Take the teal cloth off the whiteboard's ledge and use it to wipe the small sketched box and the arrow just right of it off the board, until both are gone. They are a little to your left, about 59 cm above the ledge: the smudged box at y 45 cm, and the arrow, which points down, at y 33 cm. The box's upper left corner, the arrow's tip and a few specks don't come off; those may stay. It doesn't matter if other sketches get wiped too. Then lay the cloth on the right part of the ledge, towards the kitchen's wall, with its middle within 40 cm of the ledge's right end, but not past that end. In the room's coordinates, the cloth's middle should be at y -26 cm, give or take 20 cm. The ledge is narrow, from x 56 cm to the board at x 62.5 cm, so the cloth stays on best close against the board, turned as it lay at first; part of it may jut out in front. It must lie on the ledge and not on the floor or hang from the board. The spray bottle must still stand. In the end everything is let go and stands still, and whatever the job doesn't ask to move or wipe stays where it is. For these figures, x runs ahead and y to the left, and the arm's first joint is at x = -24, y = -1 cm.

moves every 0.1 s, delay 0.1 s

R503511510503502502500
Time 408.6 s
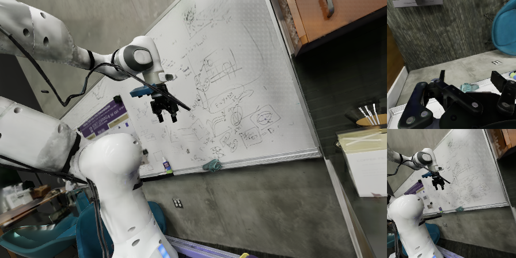C505 R468502430486597522429475565088e410439316

R506522519506504503500
R509532528509506505500
R507528524508504505500
R507530526508504506500
R506529529510504506500
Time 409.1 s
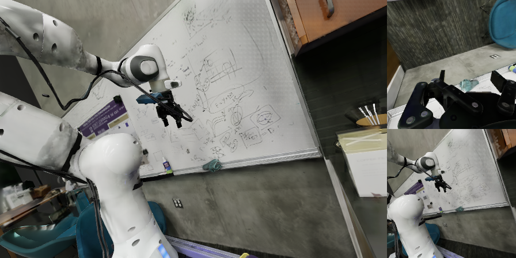C505 R471512436485594529433468567088e412437319

R507532533511505507500
R505525526509504506500
R506527526508504506500
R507527529509504506500
R508531533511505506500
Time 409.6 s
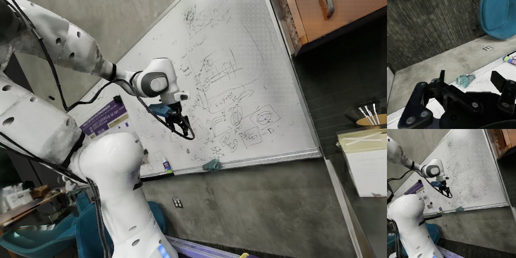C505 R474522446481589541440456567088e419433325

R507526526508504504500
R508528526508504504500
R508529529509505505500
R510532532511506505500
R509527524507504504500
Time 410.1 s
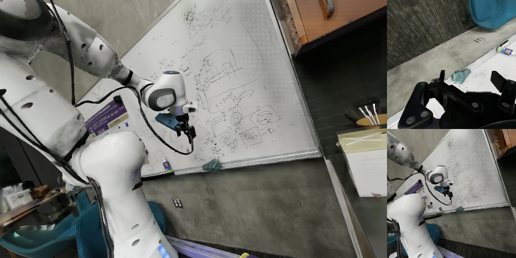C505 R476533456478582554448444564088e429429334

R510530525506504504500
R511528529508505504500
R514530535510506504500
R513525529507505502500
R515528530506505502500
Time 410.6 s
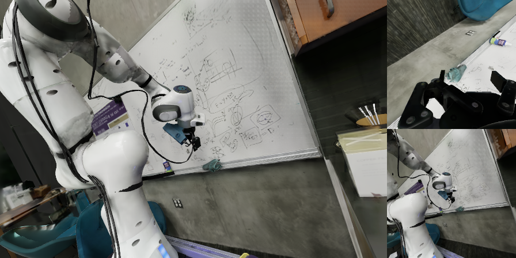C505 R478544464477574563455434561088e437427348

R516529533507506503500
R516532537509506504500
R514526530507504503500
R515529531507504503500
R515530534508505504500
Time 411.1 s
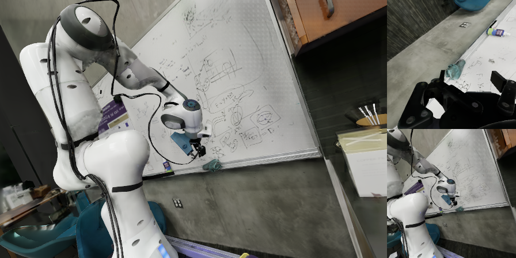C505 R482555473478567571463427558088e442429367

R515532537510506504500
R514526529508504503500
R515529529508505503500
R517529532509506504500
R518531535511507504500
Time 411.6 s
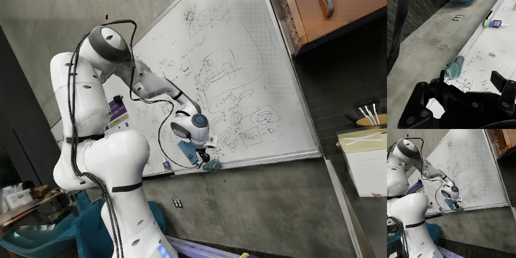C505 R484565483479558579471419552088e445435384

R516526527509505503500
R516529528508505503500
R516530531509505503500
R516532535511506504500
R514526528509505503500
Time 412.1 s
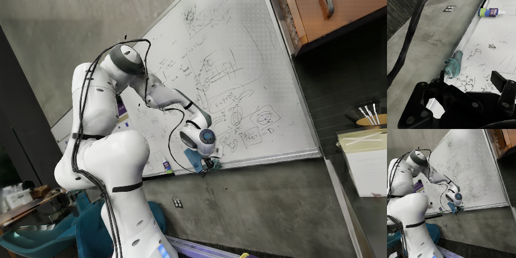C505 R488576492481548586479413544088e449445399

R515530528509505503500
R516530530510506504500
R516532534512507504500
R514526527509506503500
R514529528509505503500
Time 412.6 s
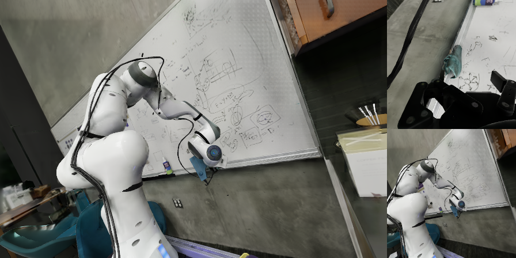C505 R491587501485538591486408536088e454457411

R515529530510506504500
R516528533511507504500
R515525527510506503500
R514523524509505503500
R513519522508505502500
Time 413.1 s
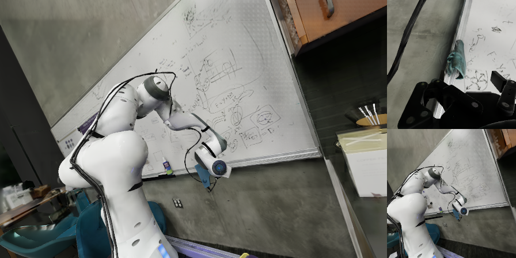C505 R493598510488529595493404528088e459471418

R513515520508505502500
R511512518507504502500
R510509516506504501500
R510507513506504501500
R509505512505503501500e515515499
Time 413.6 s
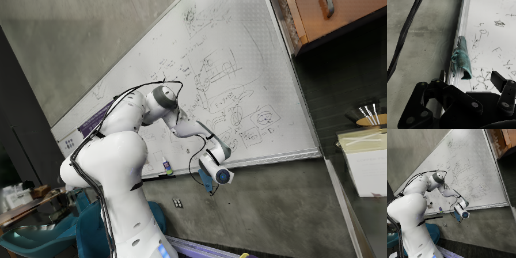C505 R495604515491523597497403523088e462480422

R509504510505503501500e516513498
R510504510505503501500
R510504509505503501500
R508503508504503500500
R505501506503502500500
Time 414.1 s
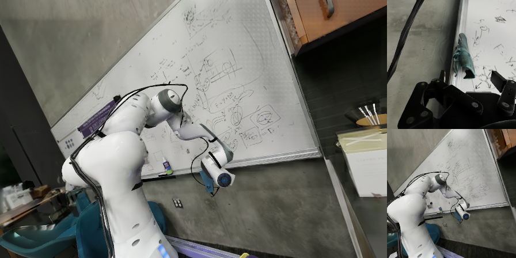C505 R497607518492520598499402520088e465484422

R504499505503502499500
R505497504503502499500
R505496503503502499500
R505496503503502500500
R504497502502502500500
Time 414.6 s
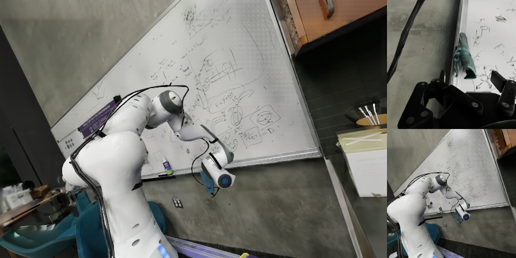C505 R497606518493519598499402519088e465485422

R503499501
hold
hold
hold
hold
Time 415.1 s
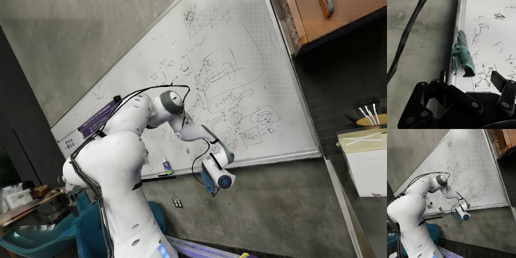C505 R498606519494518598499402518088e466486422

hold
R498503515
R496506529
R495507530
R493511537
R493513539e499523506
R494512533e501520504
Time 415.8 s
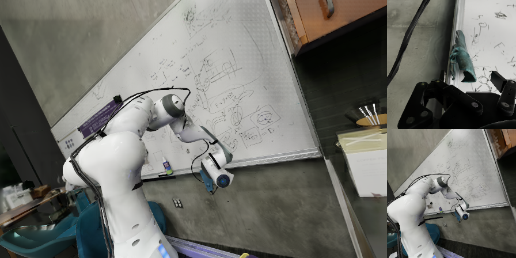C505 R497607529494516599499401516088e466490423

R496511531
R499509527
R501508524
R502507520
R501506518e505513500
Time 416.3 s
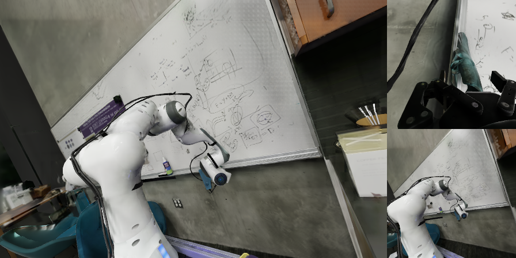C505 R495609539494516599498401516088e465495425

R500506515e505511499
R500505514
R500505512
R499505511
R498505511
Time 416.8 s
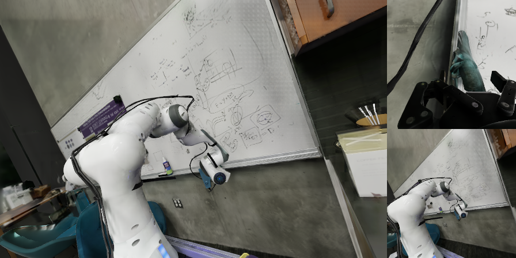C505 R495609544495516599499401516088e466499425

R497505510
R497505507498499500460e505506498
R497505504498498500460e505504498
R498504502498498500460
R498504500498498500460
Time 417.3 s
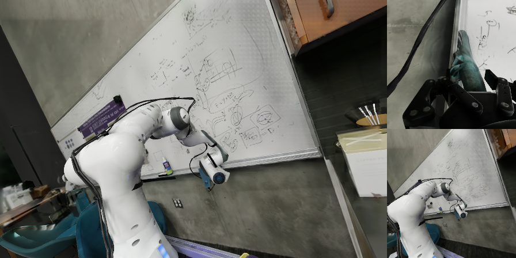C505 R495610546496515599500401515053e467501425

R497504500497497499460
R497504501497498499460
R497503501498498500460
R497503501499499500460
R497502500499499501460
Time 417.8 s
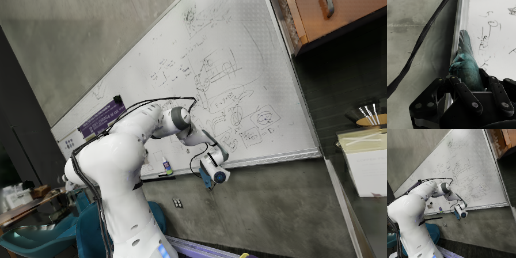C505 R495610546494517598498401517046e468501425

R497502500
R498502500
R498502500
R499502500
R499502499
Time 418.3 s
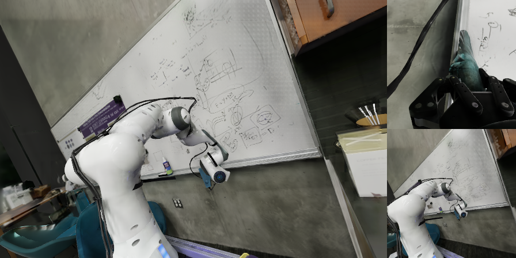C505 R495610546494517598499401517046e468501424

R499502499
R500502499
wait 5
R496490494
R492478488
R488463480
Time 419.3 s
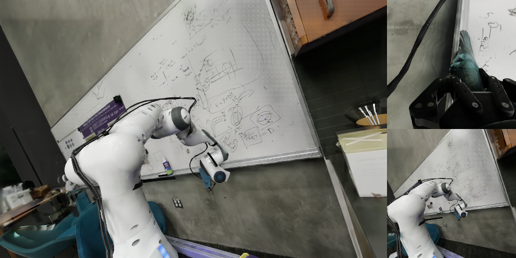C505 R494610546494517598500402517045e467498424

R483449473
R482433469
R481420467
R487431473502501498490e500428475
R489425475502501498490e498428470
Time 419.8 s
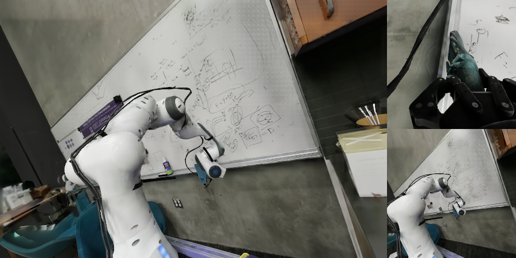C505 R489597541492519598501402520045e466485421

R491421477502502497490
R493413482502501497490
R494429484502501497490
R494425486502501498490
R494422488
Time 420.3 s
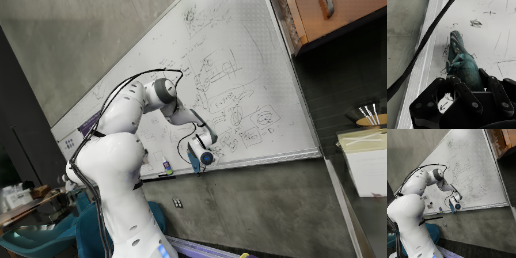C505 R487575539493519598499402519045e464467414

R494414490
R495431489
R494427488
R494425488
R493417489
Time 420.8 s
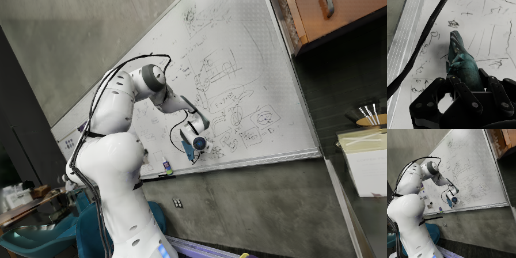C505 R487553541494519598499402519045e458454406

R493410490
R493429488
R492429488
R492429488
R491422490
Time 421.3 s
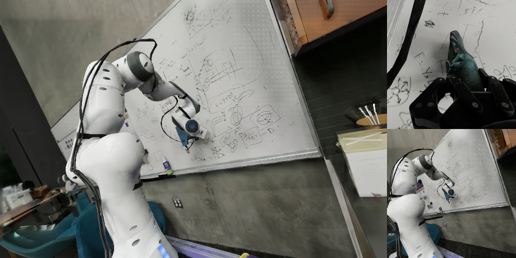C505 R486529542494519598499402519045e453444397

R491414492
R491409494
R491408495
R491410495
R491412496
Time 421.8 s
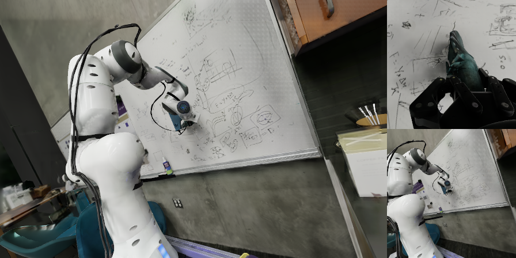C505 R485499543495519598499402519045e447438389

R490414497
R490415498
R489416498
R488417498
R489440496
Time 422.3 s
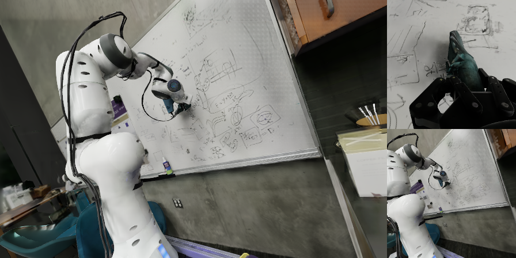C505 R485469545495519598499402519044e443434383

R489464495
R490486494
R491496494
R491497494
R491497494
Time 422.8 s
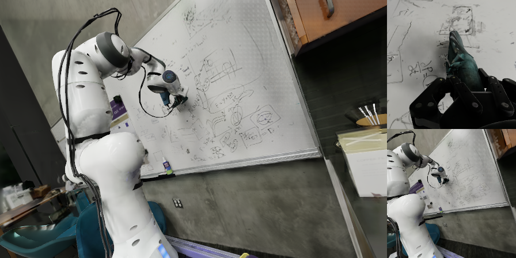C505 R484461545496518598499402518044e442433381

R492497494
R492497494
R494497494
R496497494
R497498495
R499499497
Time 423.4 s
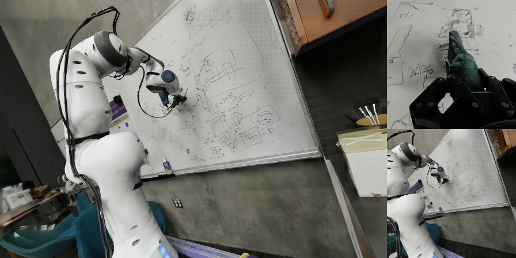C505 R482460544494518598499402518044e441433380

hold
R503500501
R503500502
R503500502
R502500502
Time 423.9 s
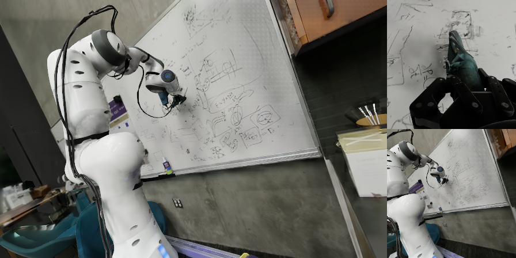C505 R481460543494518598499402518044e441433380

R501500502
R501500502
R501500502
R501500502
R501500502
R501500502
R501500502
R501500502
R495501515
R489501528
R483501539
R481502546
R479503547
R477503545
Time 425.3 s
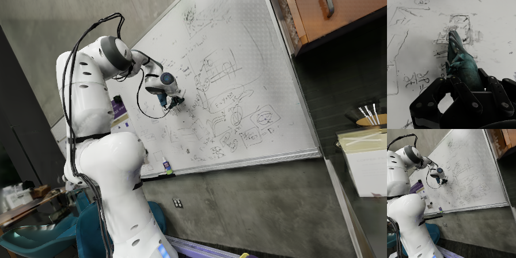C505 R475461552492517598500401517044e442436387

R474501540
R470500535
R467498532
R466498531
R465498531
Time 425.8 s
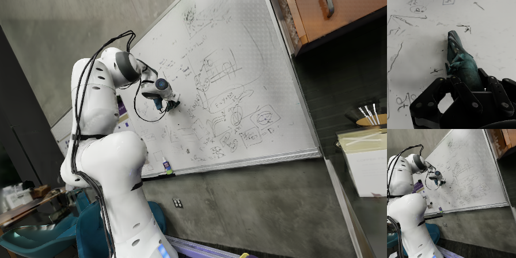C505 R463461564492517598500402517044e441442397

R464499531
R463499532
R462499533
R462499533
R462499533501502498490
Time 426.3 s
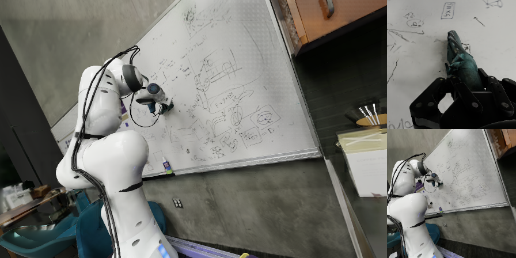C505 R448461574492518598500402519043e437448405

R474499525501503498490
R475505523502503498490
R474511523502503498490
R480508519502502498490
R485519514502502498490
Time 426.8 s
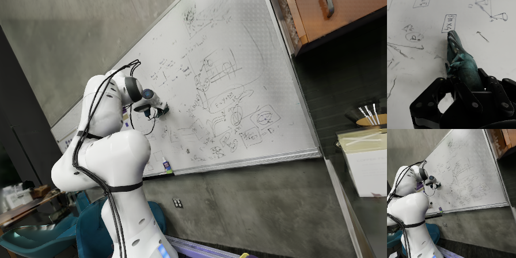C505 R436465581491519598501402519043e432455413

R490526509502503498490
R496522506502503498490
R501514505502502498490
R509513501
R510512497502502498490
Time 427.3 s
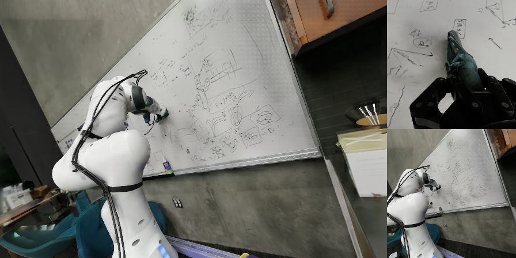C505 R433475583493519598501402519043e432460417

R513519492502501497490
R509513493502500497490
R516509485501500496490
R523507476499500497460
R525505475498501497460
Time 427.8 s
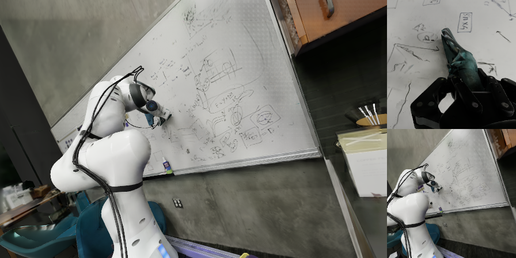C505 R438480582493516598501401516040e433459416

R534503469498501497460
R539502466
R534501469
R538501467
R540501466
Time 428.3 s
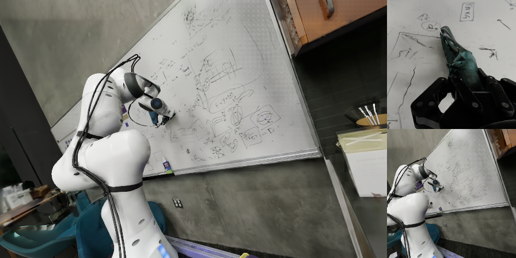C505 R449481575494517598501401517039e436451409

R534501470
R536501468
R538501467
R532501470
R534502468
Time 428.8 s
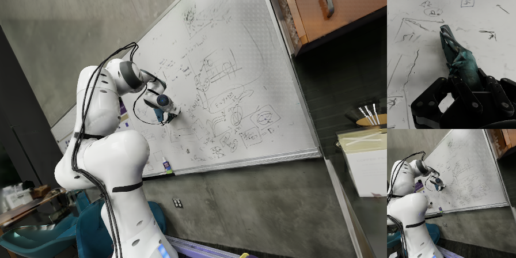C505 R462481566494516599500401516039e440445402

R536502466
R530502470
R528508465
R524512463
R520515463
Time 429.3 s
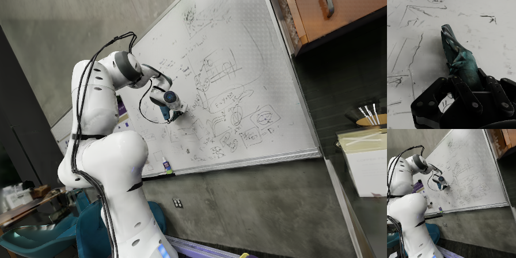C505 R475482558495516599500401516039e443441396

R514515465
R507513468
R503510471499498498490
R500507474499498497490
R500505477499499497490
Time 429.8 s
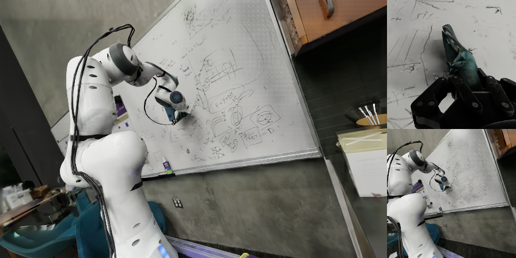C505 R481488550494517598502401517039e444438391

R500504480499499497490
R499503481500499497490
R499503482500499497490
R500503482
R500502484
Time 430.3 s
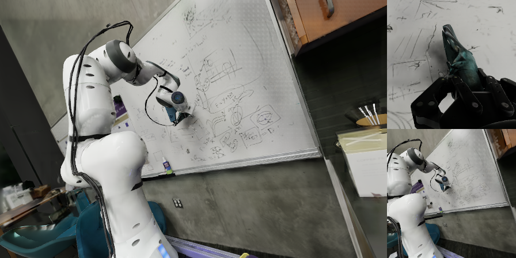C505 R483490547494517598501402518039e444437389

R499500486
R497498488
R496497489
R496497490
R496497491
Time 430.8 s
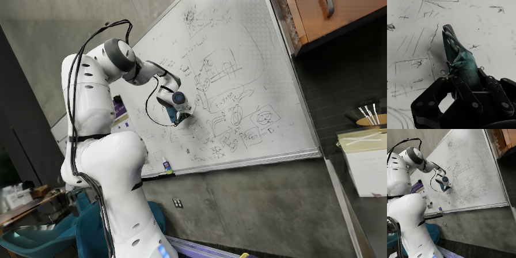C505 R483490545494518598500402518039e444436387

R497498493
R499499496
hold
R501501501
R502501503
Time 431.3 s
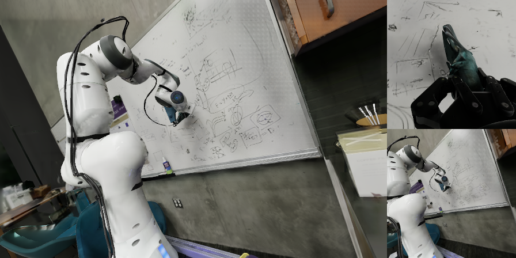C505 R482490542494518598499402517039e443435385

R501501503
R501501503
R501501503
R501501503
R501501503
R501501503
R509513498
R517524494
R525535489
R521531490
R521533489500501500490
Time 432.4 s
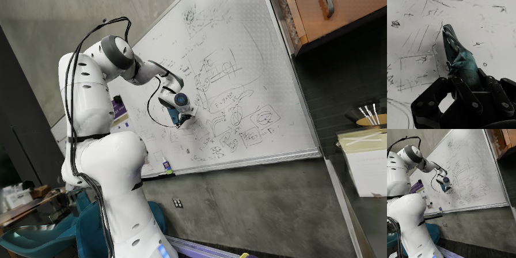C505 R488497540494517598499401517039e445436386

R519533488
R520536486
R515529489
R517530489500501501490
R518532488
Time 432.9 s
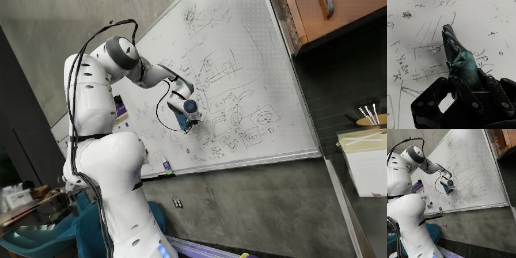C505 R496508536496517599499401517039e449438388

R521536486
R516530489
R518531489500501500490
R518533489
R520537487
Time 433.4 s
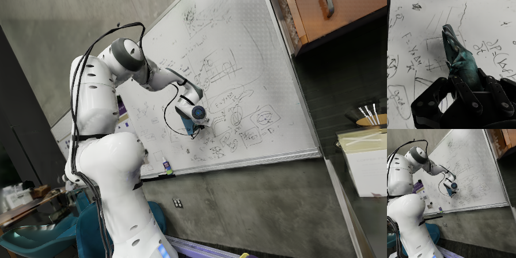C505 R504519531497516599499401516039e453440391

R516530489
R517532489499501501490
R518534489
R519537487
R515530490
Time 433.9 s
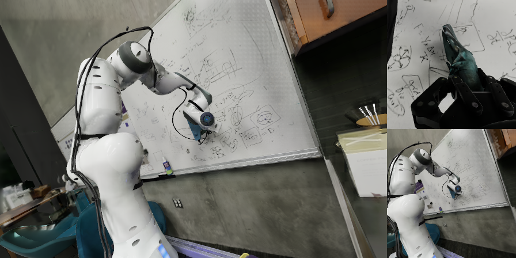C505 R512530527499516599499401516039e457443394

R516532489500500500490
R517534488
R520538487
R515531490
R516533490499500501490
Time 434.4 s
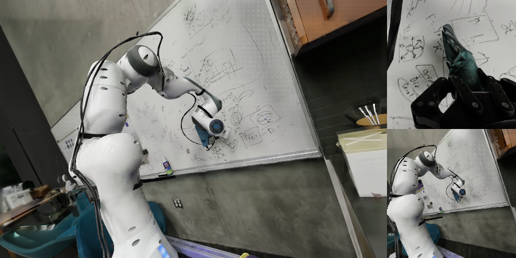C505 R521542521500515599499401515039e463448397

R517535491
R520538490
R516530494
R517533494500499501490
R518536493
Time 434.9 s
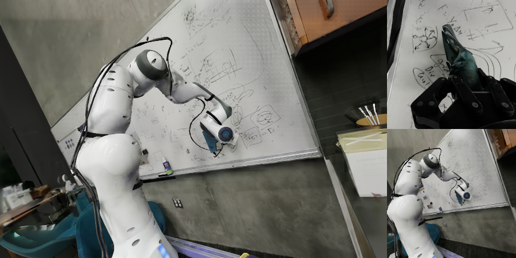C505 R528552517503515599500401515039e469454400

R520540492
R515533494
R516535494499498500490
R517536495
R520540494
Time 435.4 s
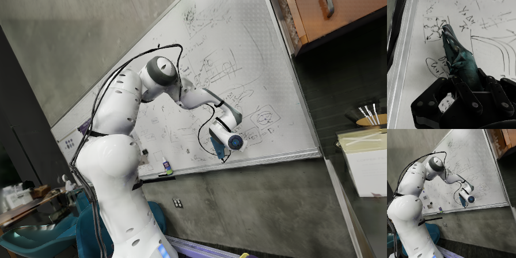C505 R536564512505514599500401514039e475461403

R515532496
R516535496499497501490
R517538496498497501490
R519542495498497501490
R513533498498496500490
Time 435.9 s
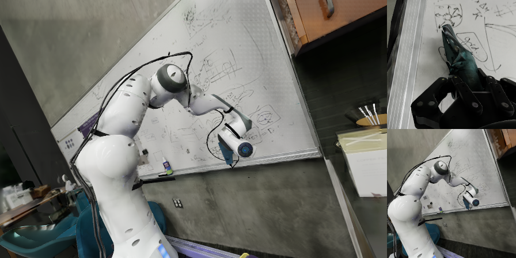C505 R545575509507514599501401514039e481470405

R515535497499496501490
R517536496499496501490
R520539494499496501490
R523541491499496501490
R525543490499497501490
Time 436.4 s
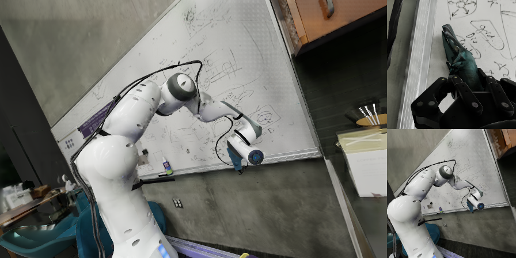C505 R554586506508514599500401514039e487481406

R524540490499497502490
R524539489499496502490
R524537489499496503490
R520532490498496503490
R519531491498496504490
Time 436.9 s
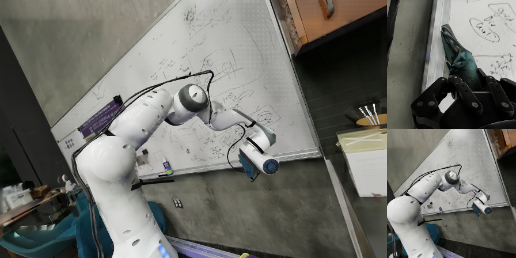C505 R566598500510513599499401513039e493494404

R517528492498496504490
R515526493499496504490
R511523495499496503490
R508520496499496503490
R506517497498496504490
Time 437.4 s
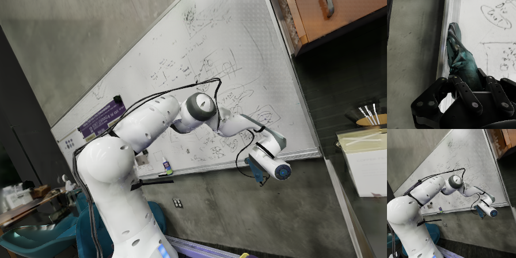C505 R573605496511512599499401513039e496503402

R505515498498496504490
R504513499498496504490
R503512499498496504490
R503512498498496504490
R503512498498497503490
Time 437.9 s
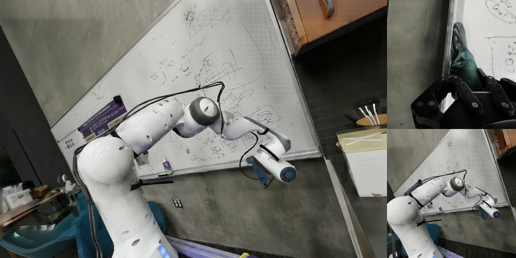C505 R577607494511512599499401513039e497507401

R502512498498497503490
R499510500498496504490
R497509501498496504490
R496508502498496504490
R495507502498496504490
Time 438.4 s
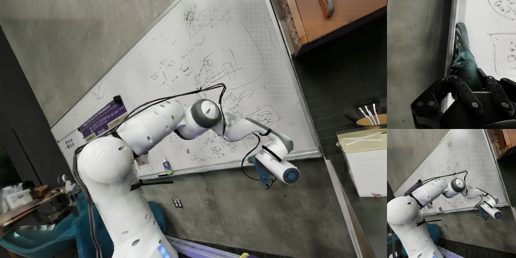C505 R578608493511512599499401513039e498509400

R495507502498496504490
R495507502498496504490
R496506502499497503490
R497505501
R497504501
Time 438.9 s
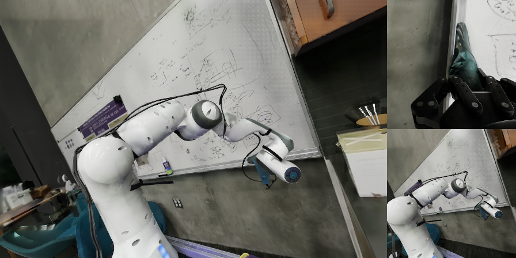C505 R578609494508514599501401513039e498510400

R498503501
R498502500
R498501500
R498501500
R498501500
R498501500
R498501500
R498501500
R498501500
R498501500
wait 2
R499501500499500500540
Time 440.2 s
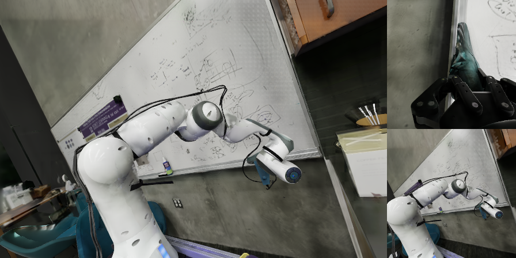C505 R577610494508514599502401513039e498511400

R499501500499500500540
R499501500499500500540
R500500499500501500540
R502498499500501500527
R504496499500501499514
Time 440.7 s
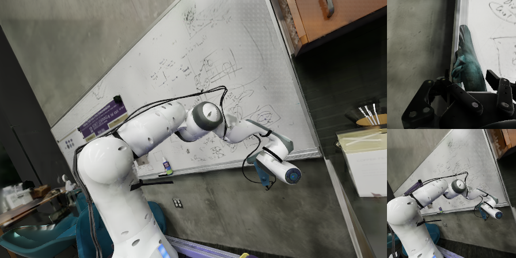C505 R576611494507514599502401514086e498512400

R504496500
R504496500
R504496500
R504496500
R504496499
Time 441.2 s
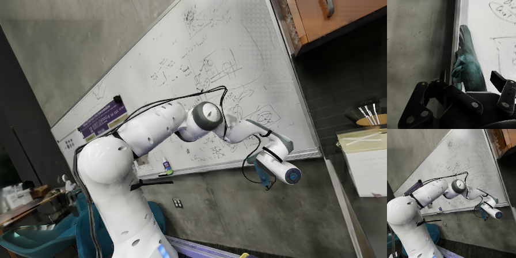C505 R576611494507514599502401514087e498512400

R503497499
R502498500
R493500487
R484502474
R480501470
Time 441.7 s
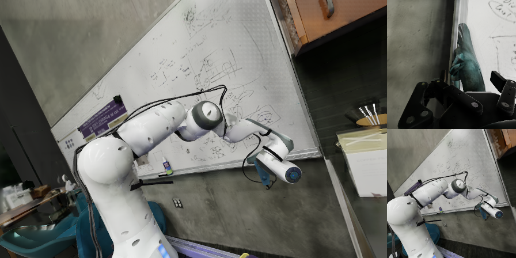C505 R576611492507515599501401515087e498510400

R475495464
R472490461
R470487461
R476487470
R468475469
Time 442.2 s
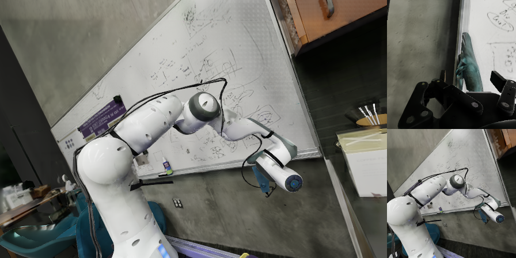C505 R569611480509515598501401515087e499501399

R460464466
R465467472
R473474480
R482483489
R486490495
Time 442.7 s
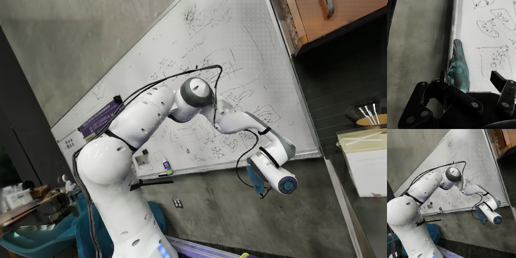C505 R562603472511515598501401515087e498490397

R489496498501497501500
R492498498
R496499499
R500498499
R502498499
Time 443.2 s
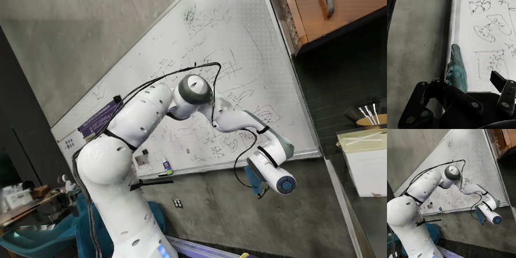C505 R559603471508514599502401514087e497488397

R502498499
R502498500
hold
hold
hold
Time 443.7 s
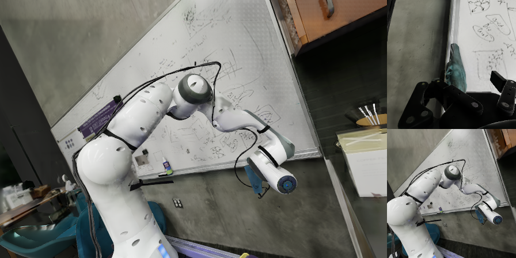C505 R559602471508514599502401514087e497487396

hold
hold
hold
hold
hold
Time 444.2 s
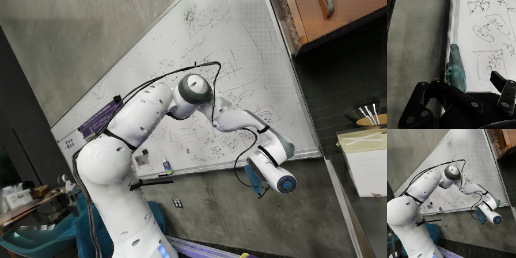C505 R559602471508514599502401514087e497487396

hold
hold
hold
hold
hold
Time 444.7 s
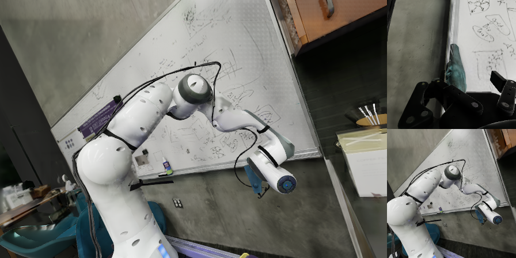C505 R559602471508514599502401514087e497487396

hold
hold
hold
hold
hold
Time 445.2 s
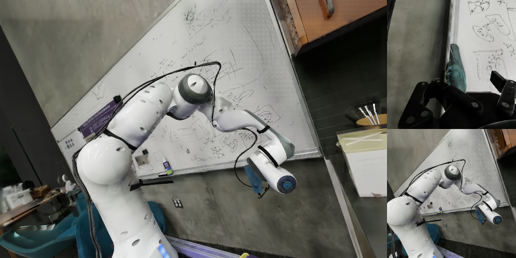C505 R559602471508514599502401514087e497487396

done
